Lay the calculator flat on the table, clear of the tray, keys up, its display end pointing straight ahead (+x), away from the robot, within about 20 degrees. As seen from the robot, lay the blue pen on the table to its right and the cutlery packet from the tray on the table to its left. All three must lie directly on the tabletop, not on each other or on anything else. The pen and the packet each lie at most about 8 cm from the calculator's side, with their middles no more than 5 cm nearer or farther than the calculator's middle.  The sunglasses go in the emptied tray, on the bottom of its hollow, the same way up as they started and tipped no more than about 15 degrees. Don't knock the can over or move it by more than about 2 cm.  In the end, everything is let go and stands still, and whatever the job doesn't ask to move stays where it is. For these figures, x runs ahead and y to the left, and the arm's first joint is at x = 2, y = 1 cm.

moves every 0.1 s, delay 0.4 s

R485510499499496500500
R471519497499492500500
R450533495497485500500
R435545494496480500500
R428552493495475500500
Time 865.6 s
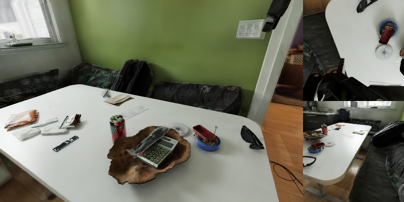C525 R599502386494598519432509428089e671431275

R426555494495472499500
R426554496494470499500
R426551497494469498500
R426550499494468498500
R426550500494467497500
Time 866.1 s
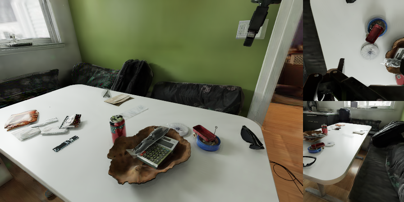C525 R581514383491599514448507415089e665428285

R427551500495466497500
R426552501495466497500
R426553500495466497500
R426554500495466496500
R426555500496466496500
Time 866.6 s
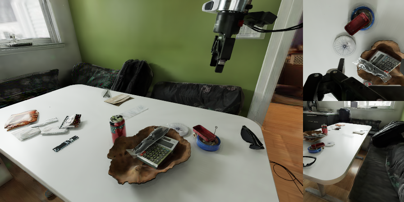C525 R556533379491600503486502401089e646426303

R426557499496467496500
R428559498496469495500
R430561497497470495500
R438560499498473495500
R445560500499476495500
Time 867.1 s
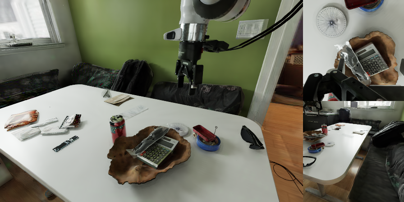C525 R529555377497600495532496405089e619436319

R460551502499481496500
R472543503499486496500
R484526505500491497500
R492511505500495498500
R496500504500497499500
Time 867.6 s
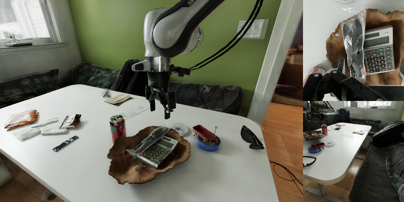C525 R509575374504600492558492419089e600451328

R499495503
R501495502
R503497501
R503498500
R503499500
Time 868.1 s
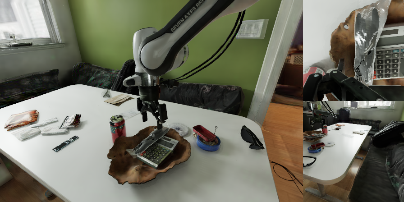C525 R503585374506600492565490424089e592461332

R502499500
hold
hold
hold
R501513500500500500469
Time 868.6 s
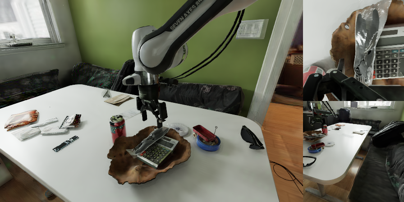C525 R503584375507599492566490425089e592462332

R501528500500500500469
R502538499500500500472
R500546500501500501483
R498541501501500501492
R497534501
R495523501
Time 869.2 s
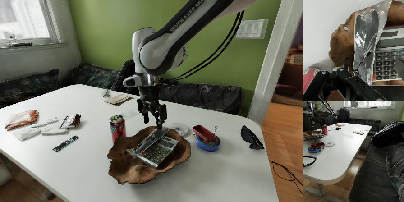C525 R504586375508599492566489426071e592463332

R493516502
R493510503501501503500
R493508503501501503500
R494506503
R494506502
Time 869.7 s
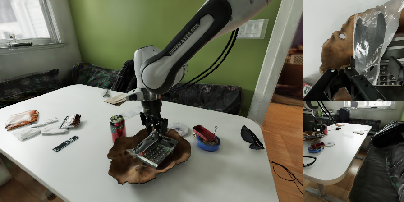C525 R506598374510599491566487426058e589468334

R494506502501501502460
R494506502501501502460
R495505501501501502460
R497504501501501501460
R498503500500501500465
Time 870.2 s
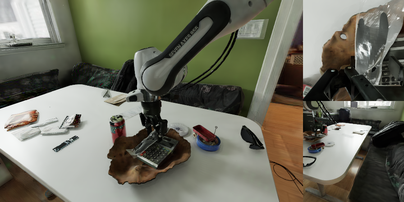C525 R505599374509599492566488426056e589469334

R499502500500501500464
R499502500500501500464
R500502500
hold
hold
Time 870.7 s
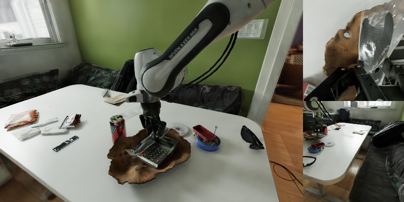C525 R504600374507599492566490426036e588469334

hold
R500495500
R500489500
R500477500
R501466499
R502453498
R506442497
R508450495
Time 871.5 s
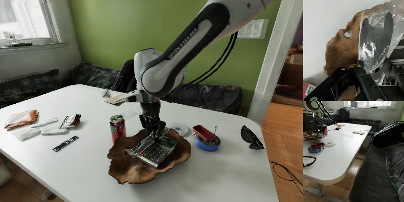C525 R504600375507599492566490425036e589469334

R510462495
R512476494
R513486493
R513489492498499497490
R511489493
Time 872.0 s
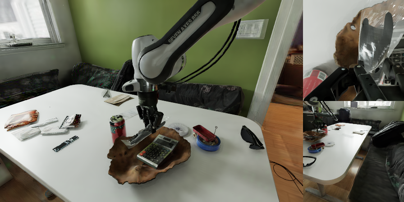C525 R501589376505600493565492425036e590465333

R508489495
R505492497
R503496499
hold
R499502501
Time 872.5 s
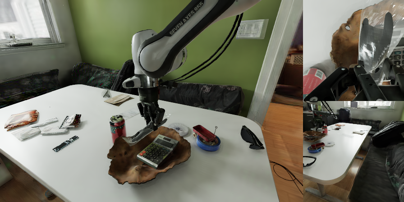C525 R503586375507599492565489425036e592463332

R498503501
R497503502
R497502502
R497502502
R497502502
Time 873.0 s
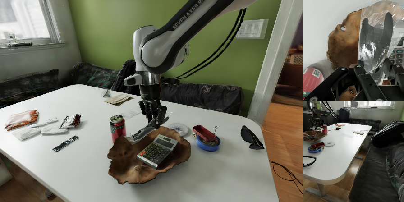C525 R505584374508599492565489425036e593461332

R497502502
R497502502
R497502502
R497502501
R497502501
R497501501
R497501501
R498500501
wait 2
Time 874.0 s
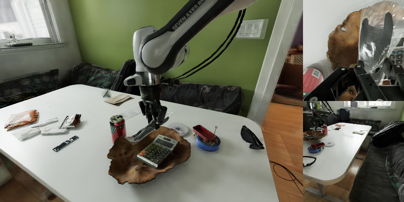C525 R505584374508599492566489426036e593461332

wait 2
R505494487500495501490
R509487475500489501490
R518487455500479502490
R528488439500471503490
R537491430500465503490
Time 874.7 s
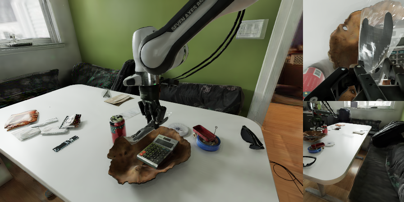C525 R504584374508599492566489426036e593461332

R543494428500461503490
R545498430500459503490
R545500434500458503490
R544503437500457503490
R543505439499457502490
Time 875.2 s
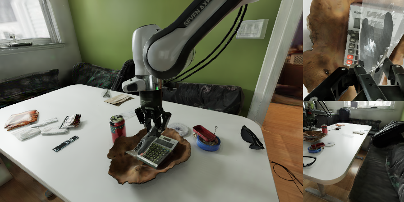C525 R505584357506599491586490449036e596455328

R542507441499457502490
R540509441499457502490
R539513442498459502490
R539516441498460502490
R535522448499465501490
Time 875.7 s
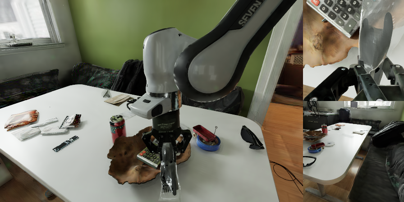C525 R516587331507599491600493502036e601447322

R532526454499469501490
R523530470500478501490
R514534484500486501490
R508531495500493501490
R504527503501497500490
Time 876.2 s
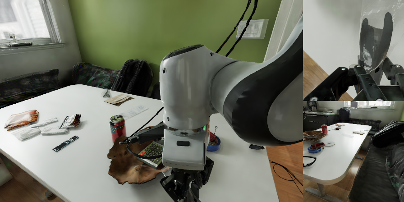C525 R527595307510599491586496550036e601446319

R503521505
R500515505
R499509503
R498505503
R499502503502500501521
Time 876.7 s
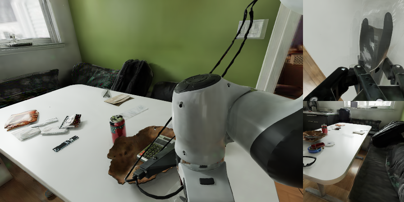C525 R531605300511599491578497563036e597450319

R499501504502500501521
R500501504502500501521
R501501504502500500513
R501501503
hold
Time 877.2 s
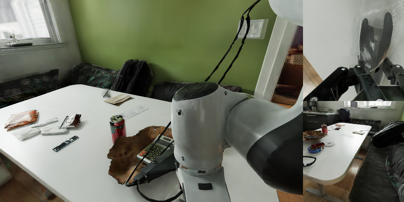C525 R531608300511599491577497563039e595452320

hold
hold
hold
hold
hold
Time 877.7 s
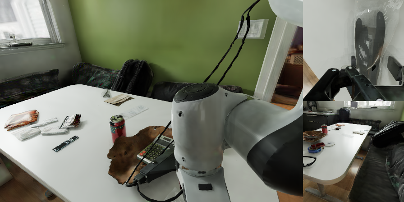C525 R531608301511599492577497564056e595452319

hold
hold
hold
hold
hold
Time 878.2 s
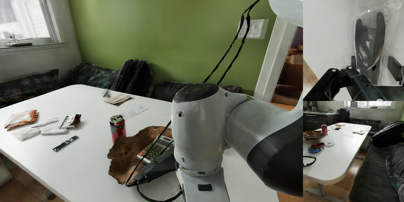C525 R531608301510599493577496563056e595452319

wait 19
R501482500501501500500
R501464501501502500500
R500451517508513499500
R499444533515524498500
R499451549522532501500
R499460557526535503500
R498473558527537510500
R498482558527537515500
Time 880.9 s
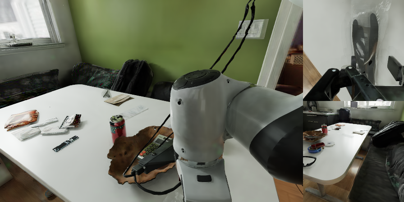C525 R530600304511599497581493559056e599448317

R497489557523537522489
R494493555519536529489
R493497554512535533491
R493499550507532533500
R495501536503524526500
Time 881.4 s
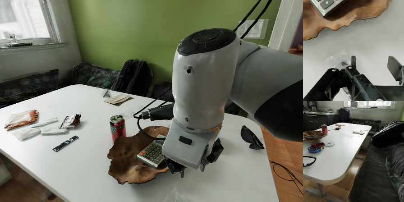C525 R529586327508596526598488513055e606440309

R494506534500523524500
R490510534498523524500
R488517531497521521500
R487524529497518517500
R486523518498511510500
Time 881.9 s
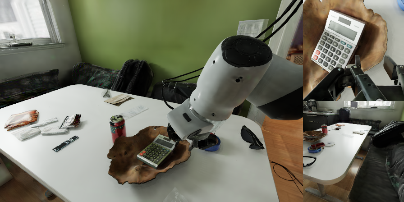C525 R528584348487589544593526475044e608439309

R485520508498505505500
R485515501
R487511500
R489509500
R491508501
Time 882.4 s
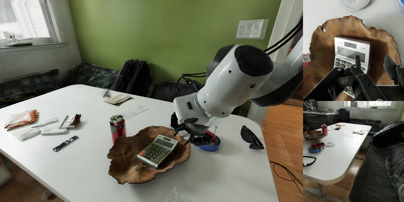C525 R528586358478586546576545453044e605441311

R493508501
R495507501
R498504501
hold
hold
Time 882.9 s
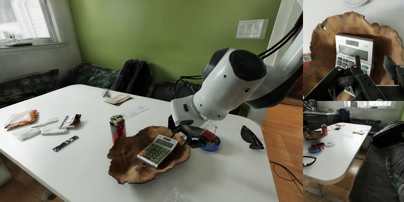C525 R525588358477586546575545452044e602443311

R501498500
R501498499
R501498499
R501498499
R501498499
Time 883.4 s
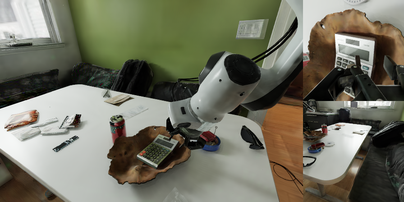C525 R524590359477586545576545453044e600445312

R501498499
R501498499
R501498499
R501498500
R501498500
R501498500
R502498500
R502499500
R503500500
R503500500
R502500500
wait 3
R498507505501500499500
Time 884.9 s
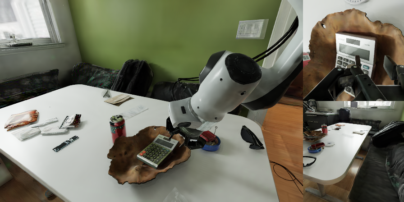C525 R524590358477586545576545453044e600445312

R496515510
R494521514502500498500
R492526517503500498500
R489527518
R488527516
R487524514
R488522513
R489518510
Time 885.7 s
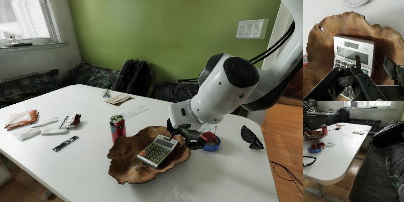C525 R525592360478586546576545453044e599446312

R490516508
R491513506
R492511505
R493510504
R493510504
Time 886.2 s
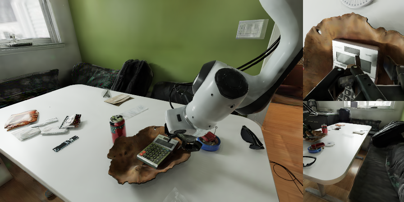C525 R524597363479585548577545454044e595450313

R493505502500499501460
R494500501500498501460
R493490499499497502460
R493480498499496503470
R488470500499495504475
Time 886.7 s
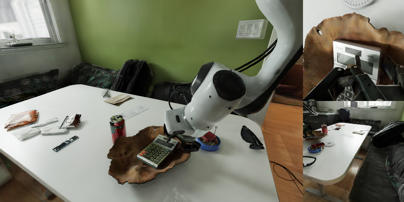C525 R523598364479585548577545454043e594451313

R485463503500494505477
R482461507500494505480
R480462510499493505483
R486462508499494504486
R492462506500496502488
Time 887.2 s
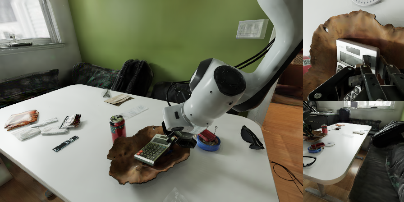C525 R520594365475584548577548457019e595450314

R498461502500497500490
R501460498500498500491
R505469495499499499492
R508479494499499499492
R510488495
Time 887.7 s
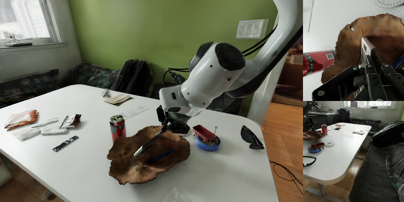C525 R513582368467582546576552460009e600446315

R509494495
R508495496
R506495496
R505494497
R504494498
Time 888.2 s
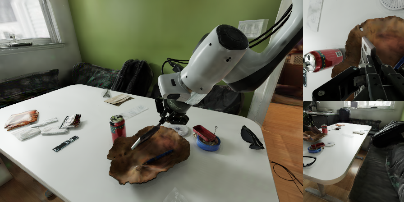C525 R512574368466582545576553461009e605442314

R503496500
R501498501
hold
R499502501
R499502501
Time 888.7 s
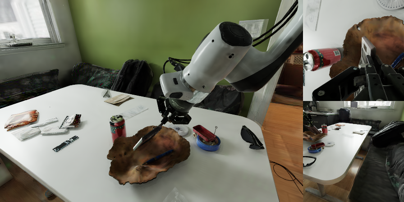C525 R514573367467583544576552461009e606441314

R498502500
R498502500
R498502500
R498502501
R498502501
R498502501
R498502501
R498502501
R498501501
R498501501
R498500501
R498500501
hold
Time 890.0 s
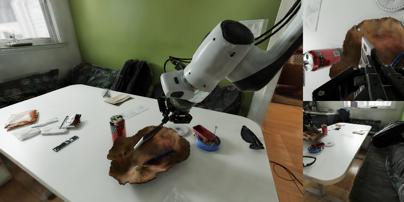C525 R514573367467583545577551461009e607440314

hold
hold
hold
hold
R502492499498510499492
R503485498495520498492
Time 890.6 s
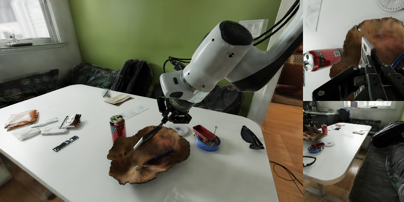C525 R514573368467583545577551461009e607440314

R508477492492532496492
R514469486490539495492
R521467481488544496492
R524469479487546498492
R526475479487548500492
R526481480488550502492
R525487480489552503492
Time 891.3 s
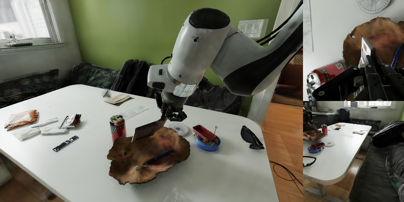C525 R514569367486588546558545432009e608439312

R523490479490552504492
R522492479492553505492
R522493479494553505492
R522494479496554505492
R522494480497554504492
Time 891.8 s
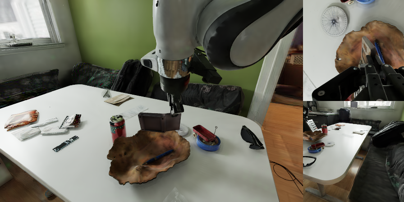C525 R522562359511594531503531405009e612436309

R523495480498555503492
R523496481499555502492
R524498481500555501492
R525499481501555500492
R527501480500555498492
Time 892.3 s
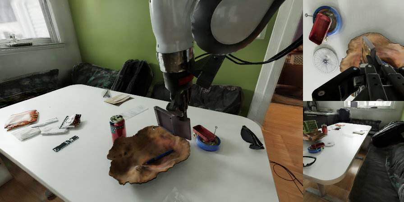C525 R529562351520597511435522427009e613436309

R527501479500555496492
R527502478499555494492
R526503479498555493492
R525504479496555492492
R525506480494555492492
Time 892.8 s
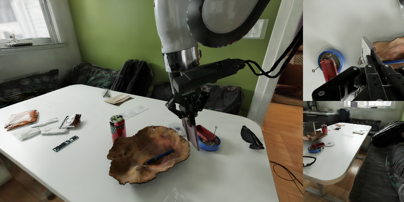C525 R534564346522597497404521480009e614435310

R524507481491554491492
R524509481489554491492
R523510482487553492492
R521512482486553493492
R520514482484553494492
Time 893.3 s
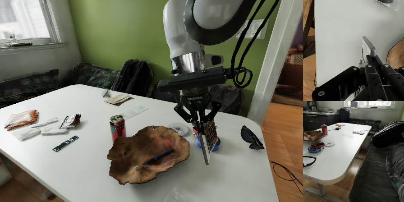C525 R540567339522595477416530545009e615435311

R518516484483553496492
R517519486483552499492
R517520487483552501492
R516523489483551503492
R516524490483551505492
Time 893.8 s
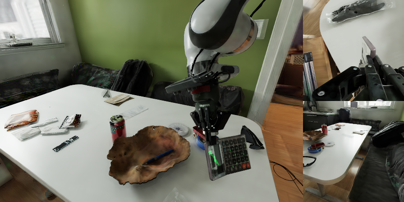C525 R545572333504586450464548580009e616435314

R514527493485548508492
R512529495487545510492
R511534497492532507492
R510537498496519504492
R510532502499511503492
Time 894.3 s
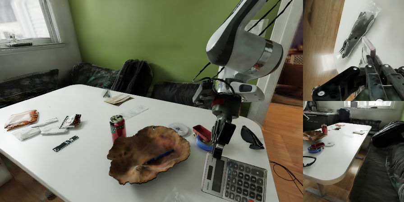C525 R547580329462571441515568572009e617436318

R510526505500507504492
R511523508501507505492
R514525511503507504492
R515530510503507502491
R516534509504507501491
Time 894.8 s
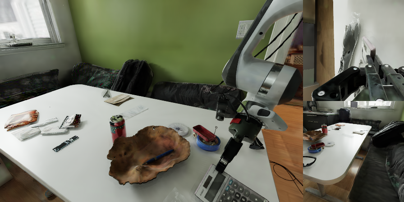C525 R551592328438562453533576556009e611440323

R516535507503506500491
R515535504503505499490
R513534502502505498490
R510533501502504498490
R508527499502502498490
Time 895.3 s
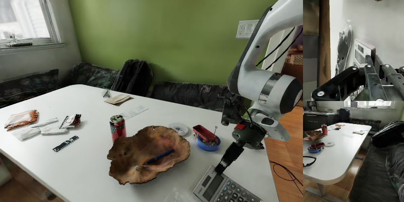C525 R552597331429558459533578553011e608445327

R507521499
R507510498502498498514
R507500497503497498514
R507499497503497499514
R507498497502497499506
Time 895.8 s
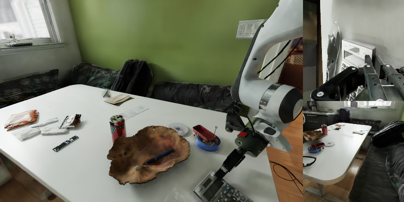C525 R554605333426558465537578550012e603450331

R507498498502498499500
R507498498502498499500
R507498498502498499500
R507498498502498499500
R506498498
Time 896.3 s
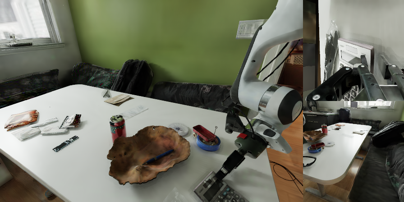C525 R554605332427558465537578551026e603451332

R506497498
R505497498
R504497498
R501497498
R500497499
R499498500
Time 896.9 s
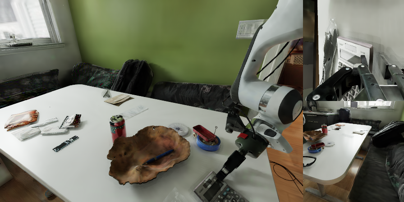C525 R555605332428559464536576553026e603450331

hold
hold
hold
hold
R504499503
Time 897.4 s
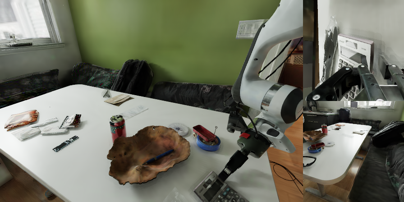C525 R556605332428560464537576554026e604449331

R509497505
R517493509
R524489513
R522477515501496497500
R517465515502491495500
R502455517504485491500
R487448518506481489500
R469450520509476486500
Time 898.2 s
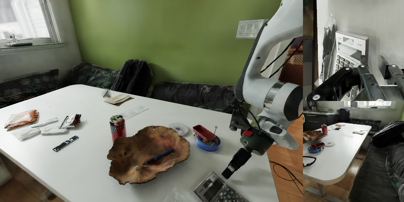C525 R561604334429560463536576554026e607447332

R455456522512472484500
R444468521515469483500
R438480520517467483500
R436492519519466484500
R435501518520465485500
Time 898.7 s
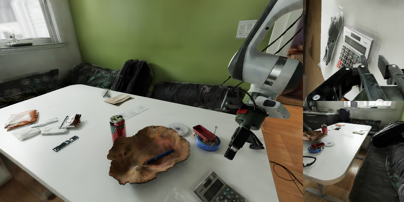C525 R562589341447570452529568568026e617438325

R434511519521465487500
R432518519521465489500
R430524519521465491500
R429528518521466493500
R432533516519469495500
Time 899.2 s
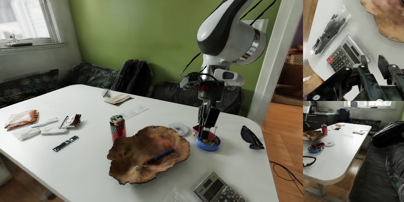C525 R541576348482588457502544590026e615436318

R436536514517473496500
R449541510513479497500
R462543507510483498500
R477537504506489498500
R487528501503493498500
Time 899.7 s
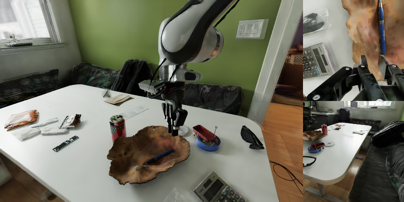C525 R518578355501598480463519591026e601445316

R492519499501496498500
R494514497501497498500
R496512497
R497513496
R498513496
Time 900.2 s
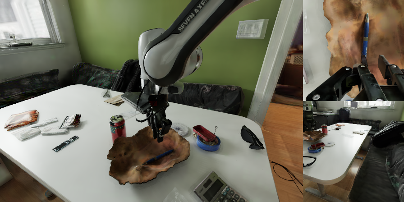C525 R508587358504599491449510586026e591454316

R499511496
R499507498
hold
R500498500
R501496500
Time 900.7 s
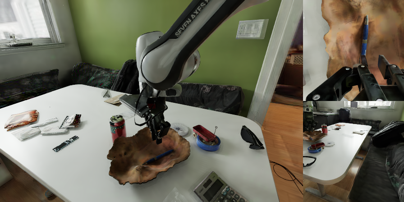C525 R507589357505600491448510585026e590456315

R502496499
R502497498
R502498497
R502498497
R502498498
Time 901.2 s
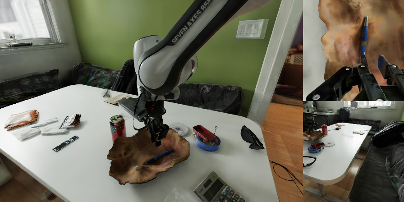C525 R506590358506600492447509584026e588458315

R501497498
R501497498
R501498498
R501498498
R502500498
R502500498
R502501499
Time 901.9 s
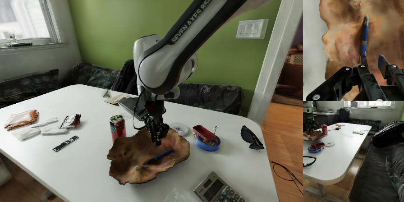C525 R506590357506599492447510584026e588458315

R502501499
hold
hold
hold
hold
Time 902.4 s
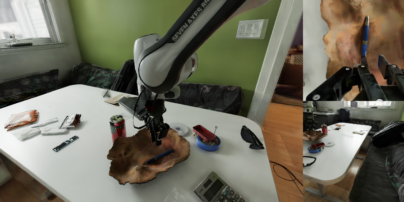C525 R506590357506599492447510584026e589457315

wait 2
R498515498499502500500
R498529495499503500500
R498539494499504500500
R497546496500503500500
R497543498
R496537500501502499500
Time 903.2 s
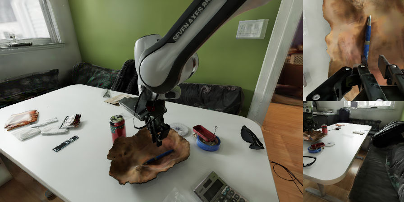C525 R507590356506599490448511585026e589458315

R495527502
R493520504
R491514505
R491513504
R492512504
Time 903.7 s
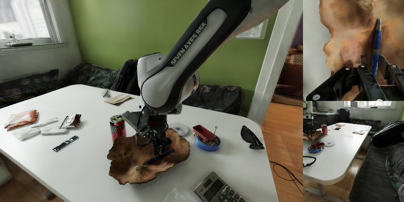C525 R509602353506599489450513586026e585462316

R492512504
R492512503500501500474
R492512503500501500474
R493512503500501500477
R496511499500501499487
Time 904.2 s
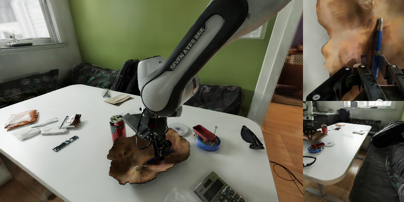C525 R509604353506599489450513586026e585463316

R499511496500500499493
R502510496e496506499
R503510496
R503510496
R503510496
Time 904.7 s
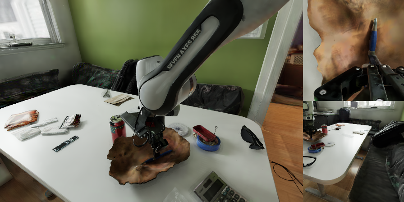C525 R506604355505599489451512586002e584464317

R503510496
R503510496
R503510496
R503510496
R503504496
R503497496
R503486496
R503474496
R503460496
R504447496
R506452497
R509463499
R512477500501499497500
R514487500502499497500
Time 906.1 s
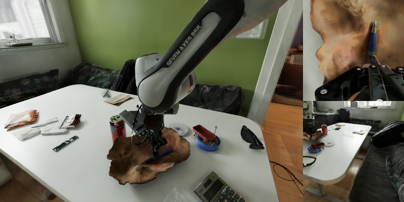C525 R505599354504599488451512587000e585463316

R513492499502500497500
R509494498
R504495498
R501497500
R499498501
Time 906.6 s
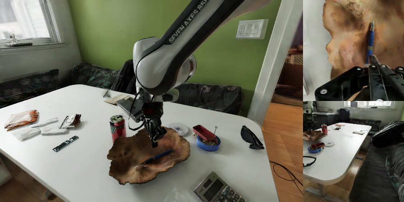C525 R505591354505599489451512586000e588458315

R499500502
R499501501
hold
hold
hold
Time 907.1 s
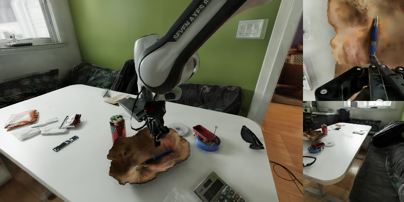C525 R507590354506599490452512587000e589456314

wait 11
R497502501500500500523
R496503502500500500523
R494505503500501501520
R491506504500502501511
R488510505
R486513505501503501500
R487519503501503501500
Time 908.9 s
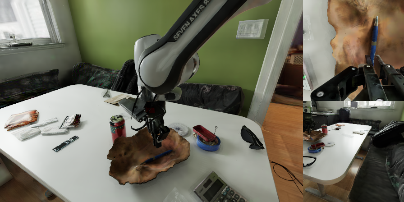C525 R507590354507599490452512587017e589457314

R489523502500503501500
R491530500
R492535500
R492533500500501503500
R492529500500501503500
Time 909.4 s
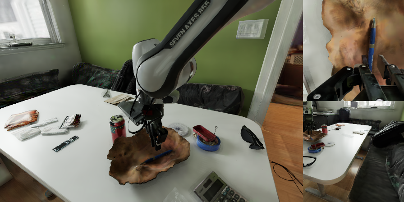C525 R506593354507599490453512587024e587460315

R491521501
R491514501
R491508502
R492505502
R492503502
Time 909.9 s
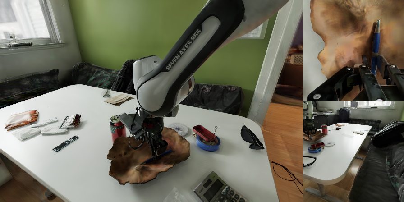C525 R506604353508599490454512588024e583465315

R493503501
R493503501
R493503501
R494503501
R496503501
R498503501
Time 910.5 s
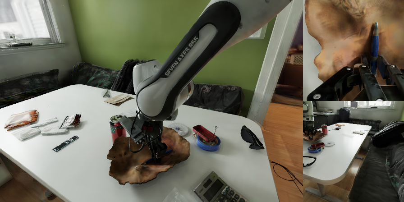C525 R506606353507599490454512588024e582467316

R499503500
R500503500
R501502500
R501502500
R501502500500500500477
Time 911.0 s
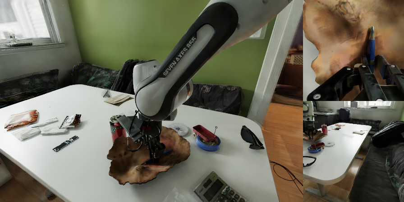C525 R504606354505599490455511588024e582467316

R501502500500500500477
R502502499500500499480
R503502497500500499489
R503502497500500499489
R503502497500500499489
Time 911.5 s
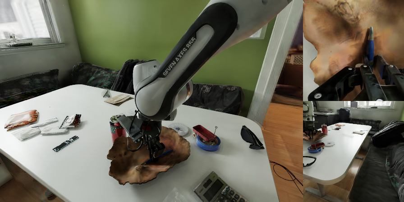C525 R503607354504599490454511588016e582467316

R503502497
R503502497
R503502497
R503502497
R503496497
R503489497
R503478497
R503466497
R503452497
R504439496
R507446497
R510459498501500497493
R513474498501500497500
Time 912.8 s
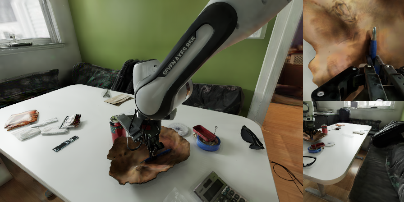C525 R503605354504599490454511588011e583467316

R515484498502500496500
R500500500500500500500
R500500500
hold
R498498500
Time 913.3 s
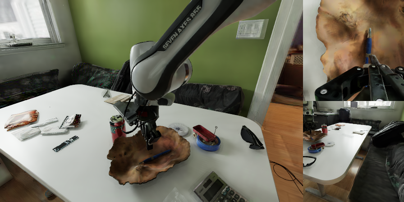C525 R500594354502599488454511588000e586462315

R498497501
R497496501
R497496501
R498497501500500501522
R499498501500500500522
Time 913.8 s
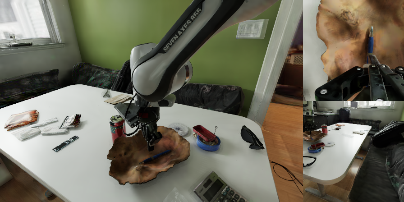C525 R501595354503599488454512588000e586462315

R501499502501501500519
R503501503502501499509
R505504504
R507508504503501498500
R507513504503501498500
R507518504503501498500
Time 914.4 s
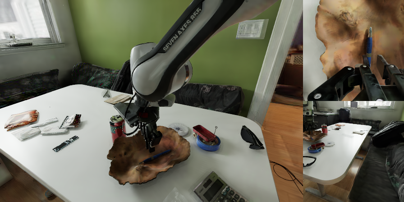C525 R501595354502599489454511588022e585462315

R507524503503501498500
R506528501502501498500
R505526500
R503523499
R500517499
R499512499
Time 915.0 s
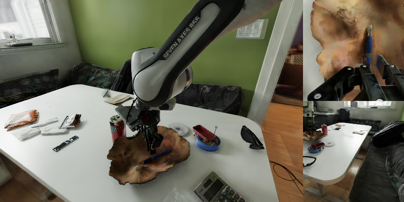C525 R502599355503599490454510588022e584464316

R498508500
R497506500
R497504500
R497504500
R497504500
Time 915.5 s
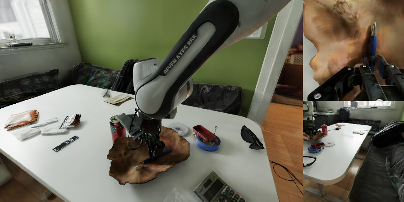C525 R503605355504599491454510588022e583467316

R497504500
R498504500
R498503500
hold
hold
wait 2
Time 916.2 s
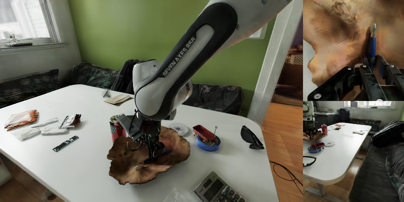C525 R503607355504599491454510588022e582468316

hold
R501500499
R501501499
R501501499
R502502499
R502502499
R502503499
R502503499
R502504499
R502504499501500500479
R502504499501500500479
R502504498500500500482
R503504498500500500490
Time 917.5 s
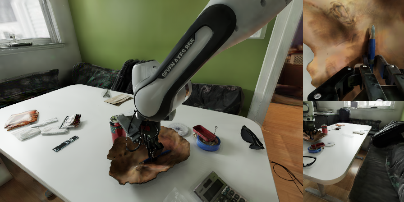C525 R502607355504600491455510589022e582468316

R503504498500500500490
R500500500500500500490
hold
hold
hold
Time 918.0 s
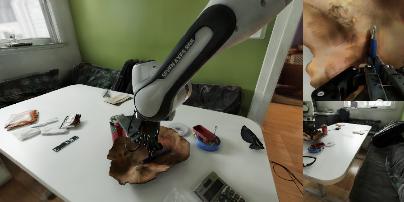C525 R502607355503600491455509589010e582468316

R500498500
R500496500
R500491500
R500486500
R500476500
R500466500
R501453501
R504444501
R507452501
R510465500
R513478500
R514487500
R513490501
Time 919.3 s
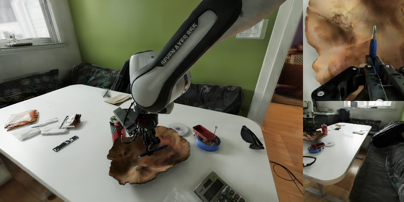C525 R499597355501600491455508589011e584464315

R512489501
R510488501
R507489500
R504493500
R501497500
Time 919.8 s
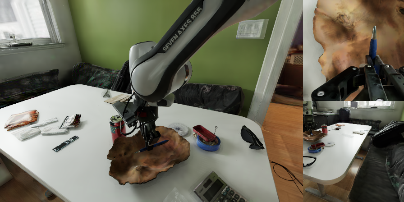C525 R500594355502600491455509589011e586461314

hold
R499503500
R498504500
R498503501
R497503501
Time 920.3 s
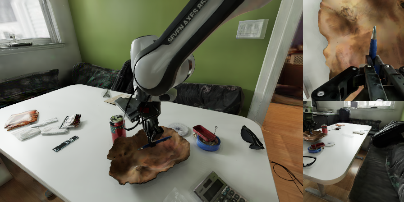C525 R502590355503600491455509589011e587459314

R497502502
R497502502
R497502502
R497502502
R497502502
R497502502
R497502502
R497501502
R497501501
R498500501
hold
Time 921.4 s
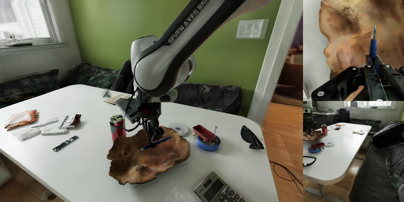C525 R503591354504600491455510589011e587459314

hold
hold
hold
R513492496500493500490
R525485491501486500490
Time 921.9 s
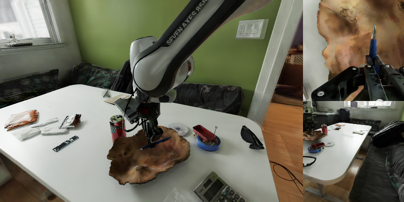C525 R502591355504600491455509589011e587459314

R546483483501473501490
R563481475501464501490
R575483468500457502490
R581485464499453502490
R582488463499450502490
R581490465499449503490
R579492467499448503490
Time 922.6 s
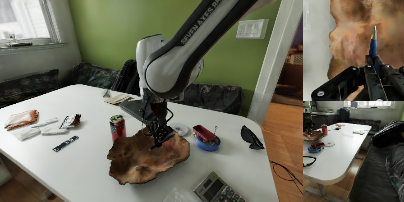C525 R510590354505600495435507576011e591454313

R577494469499448503490
R576496470499448504490
R576498471499449504490
R576501471498450504490
R577504472498451503490
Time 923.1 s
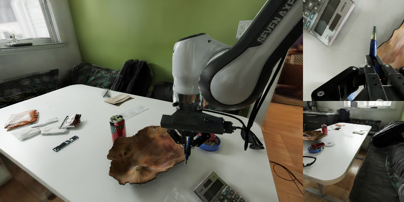C525 R534590344506600499403506525011e605441310

R572512474498455503490
R567518476499458503490
R548524483499470503490
R530528490500480502490
R514527496500489501490
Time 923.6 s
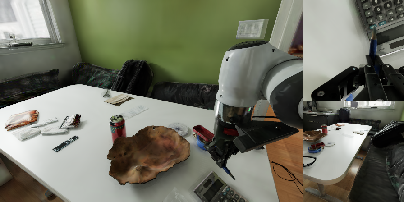C525 R559595334503600500406503465011e614435310

R506526500500493500490
R503521501500496500490
R500517502500496500490
R499510502499497500490
R499505502499497500490
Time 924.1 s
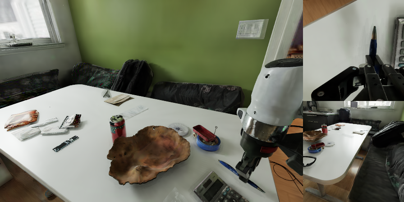C525 R573603329500600500420501440011e612437312

R499502502500497501518
R500500502500497501518
R501499502500497501517
R502499501500497500508
R502499501
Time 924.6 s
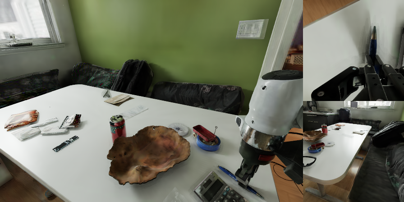C525 R573609329501600500421501439011e606441315

R502499501
R502499500
hold
hold
hold
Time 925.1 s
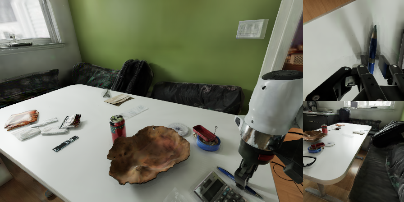C525 R573609329500600500422500437028e606441315

hold
hold
hold
hold
hold
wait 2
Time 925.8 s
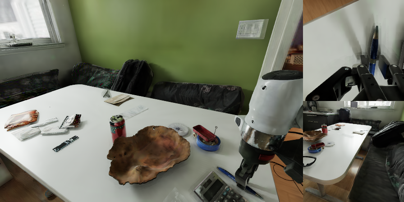C525 R574609329500600500423501437028e607441315

R500481500
R500464501499501500500
R511448515496508495500
R523436530492515490500
R535437548491523487500
R540441558491527486500
R541452561495530489516
R541462561498531492516
R541472562503532498514
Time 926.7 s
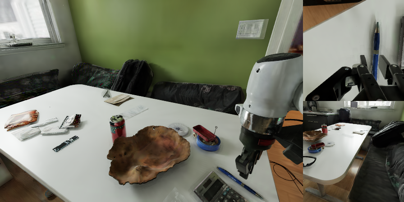C525 R577598334506600496418503443028e619434313

R541479563507532502500
R540487561510529506500
R537493558511526508500
R528504543509520508500
R519514529507516506500
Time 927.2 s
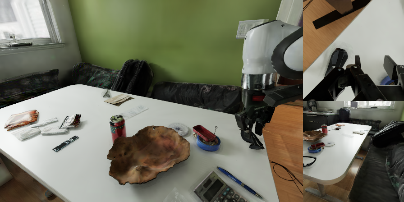C525 R593582358512599489403509477044e637428311

R508514515504510504500
R502512507502506502500
R499509504500503501500
R498506504
R498504504
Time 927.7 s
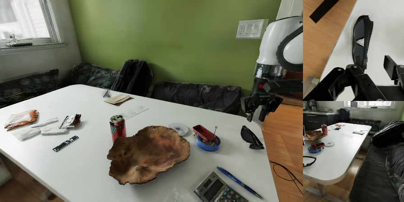C525 R605581377501600499400501504044e642427313

R498503504
R498503504
R498503503
R498502503
R498501502
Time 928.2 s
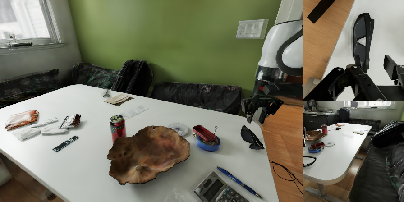C525 R606583377500600500400500507044e641428315

R498500501
hold
hold
hold
hold
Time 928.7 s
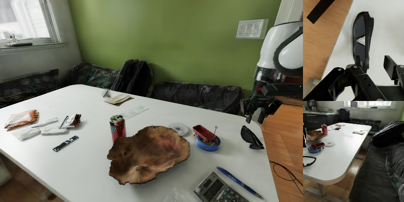C525 R606584378500600499400500508044e640428316

R501514499
R501528498
R502538498501499499500
R502545497
R501540498
R500534499
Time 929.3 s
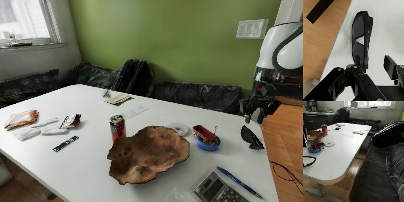C525 R605584378499600499400499508044e638429317

R500524502
R500516504
R500509504
R499505503
R499502501
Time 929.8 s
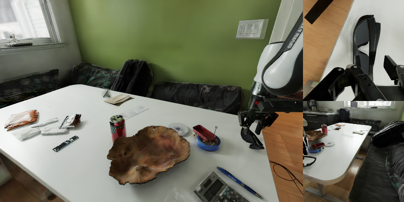C525 R606598377501600500400501507044e627434326

hold
R499501500500500501460
R499501500500500501460
R500501500500500501460
R501501500500500501469
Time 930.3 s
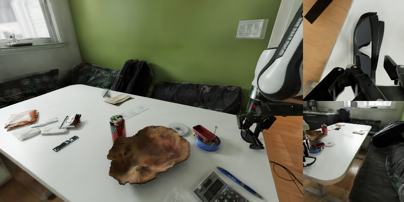C525 R606600377501600500400501507044e625437330

R501500500500500500479
R501500500500500500488
R500500499499499500490
R500500499499499500490
R500500499499500500490
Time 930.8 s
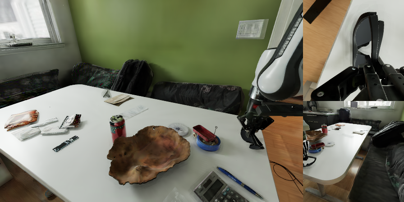C525 R606601378500600500400500507011e625437331

hold
hold
hold
hold
R500494499
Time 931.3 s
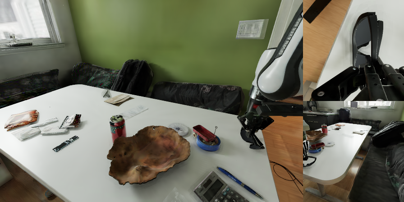C525 R606601378500600500400500507010e626436331

R500487499
R500476499
R500465499
R498452498
R496444495
R496454492
R498468489
R499482488
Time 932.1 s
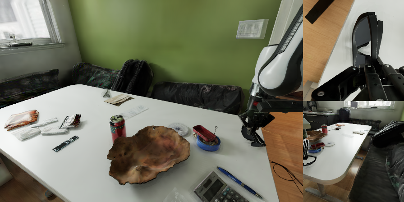C525 R607597379501600499400501506010e628435328

R500491489
R500495491
R499496493
R498495494
R498495496
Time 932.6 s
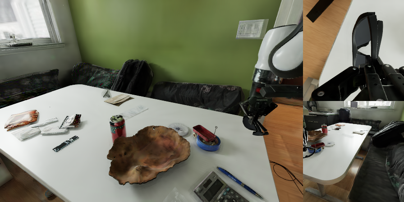C525 R606585379500600499400500506010e637429318

R499496498
R500498500
hold
hold
hold
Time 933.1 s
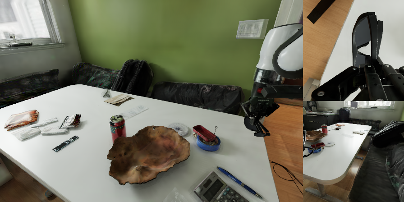C525 R605584377500600499400500507010e639428317

hold
hold
hold
hold
hold
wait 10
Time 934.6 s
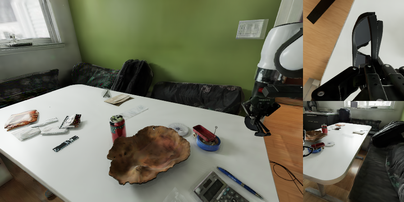C525 R606584377500600499400500507010e639428316

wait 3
R493485499500501500490
R485470498500502500490
R462460495501505500490
R441454491501508501490
R424460487501510501490
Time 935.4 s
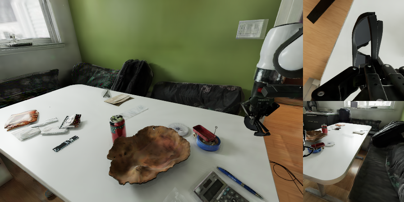C525 R606584378500600499400500507010e639428316

R415469485501511501490
R413482485500512500490
R413491487500514499490
R412502489499515499490
R410509491498515499490
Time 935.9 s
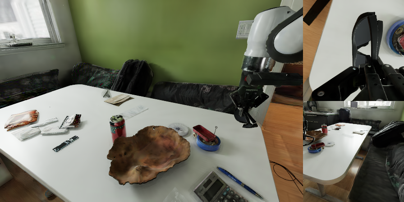C525 R588573376500600500401500512010e641427311

R409515491498515499490
R409518492498515499490
R408523492498515499490
R408525492498515499490
R410531492499514499490
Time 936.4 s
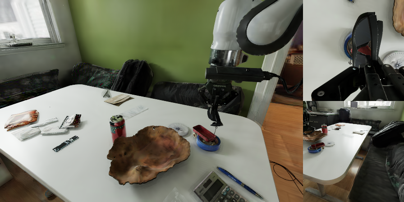C525 R556568371499600501403499525010e630430313

R411536492499513498490
R422546493499512498490
R433554495499511498490
R456554498499508499490
R474551501499506499490
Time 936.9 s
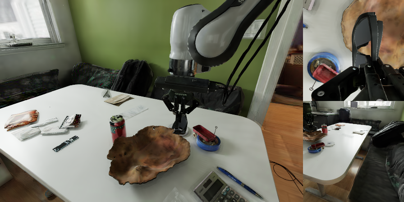C525 R524574367499600501408499538010e610440320

R487539502499505500490
R491528502500504501490
R493518501500504501490
R495513501501504501490
R495508500501503502490
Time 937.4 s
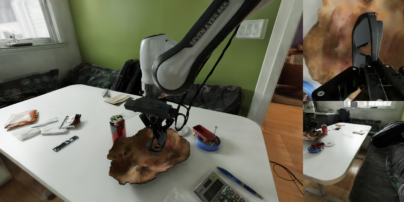C525 R506593365502600500411502545010e593456324

R496505500501503502490
R497503500501503502534
R498502499500503501534
R498502499500503501533
R498502499500503501523
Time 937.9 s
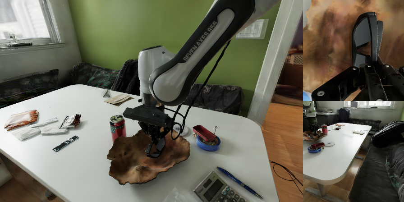C525 R505597365502600500411502546010e590461325

R499503499500503501514
R499503499501502501505
R500502499
hold
hold
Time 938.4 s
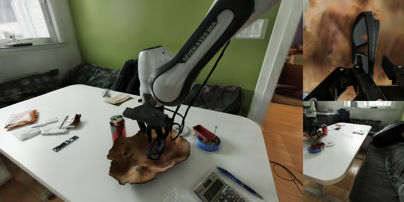C525 R504598365501600499412501547042e589461325

hold
R502499500
R502499500
R502499500
R502499499
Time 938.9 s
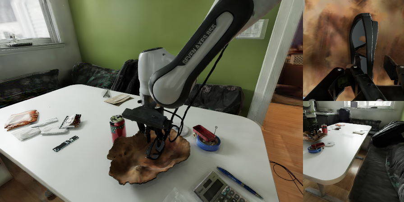C525 R504598365500600500412500548044e589461325

R502499499
R501499499
R501498499
R500498499
R500498499
R500498499
R501498500
R501498500
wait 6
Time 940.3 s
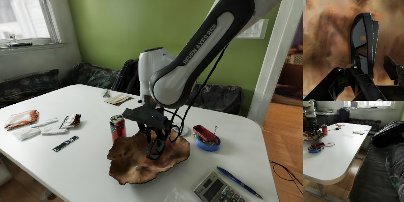C525 R504598365500600500412500548044e589461324

hold
R500487500
R500475500
R500456500
R503442499
R504433498499500498540
R506429498499500498540
R507435497499499498540
R507442497499499498532
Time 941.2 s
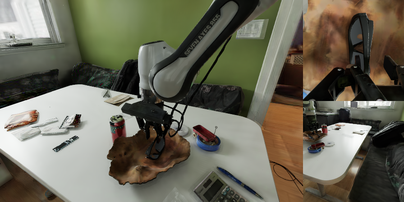C525 R503592366499600501413498548044e591458324

R506456498500499498523
R505467499500499498514
R504482499500499498505
R504493500
R503500500
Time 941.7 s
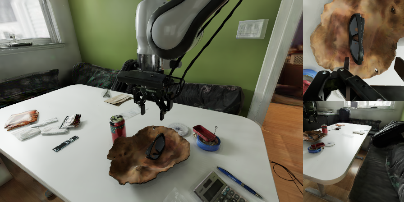C525 R503567365499600500413499549079e600447320

R503502500
R502502501
hold
hold
hold
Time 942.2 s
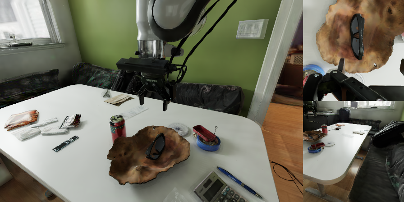C525 R504560365499600500413499549089e603444319

R499500502
R498500502
R498500502
R498500502
R498500502
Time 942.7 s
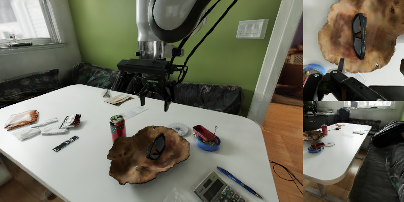C525 R505561365500600500412500548089e603444318

R498501502
R498501501
R498502501
R499502501
R499502500
hold
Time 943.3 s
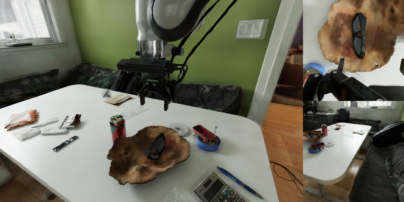C525 R505560365500600500412500548089e603444318

hold
hold
hold
hold
hold
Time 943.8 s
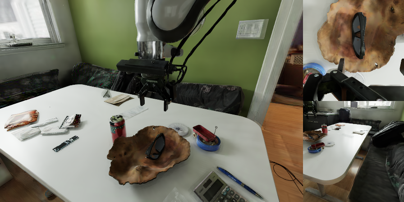C525 R504561365501600500412500548089e603445319

hold
hold
hold
hold
hold
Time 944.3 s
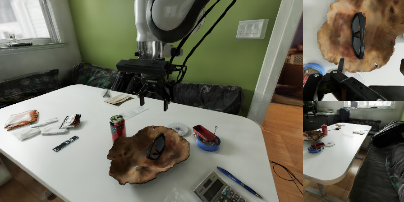C525 R504561365500600500412500548089e603445319

hold
hold
hold
hold
hold
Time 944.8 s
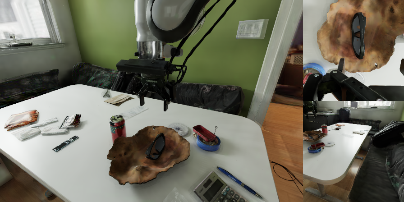C525 R504561365500600500412500548089e603445319

done
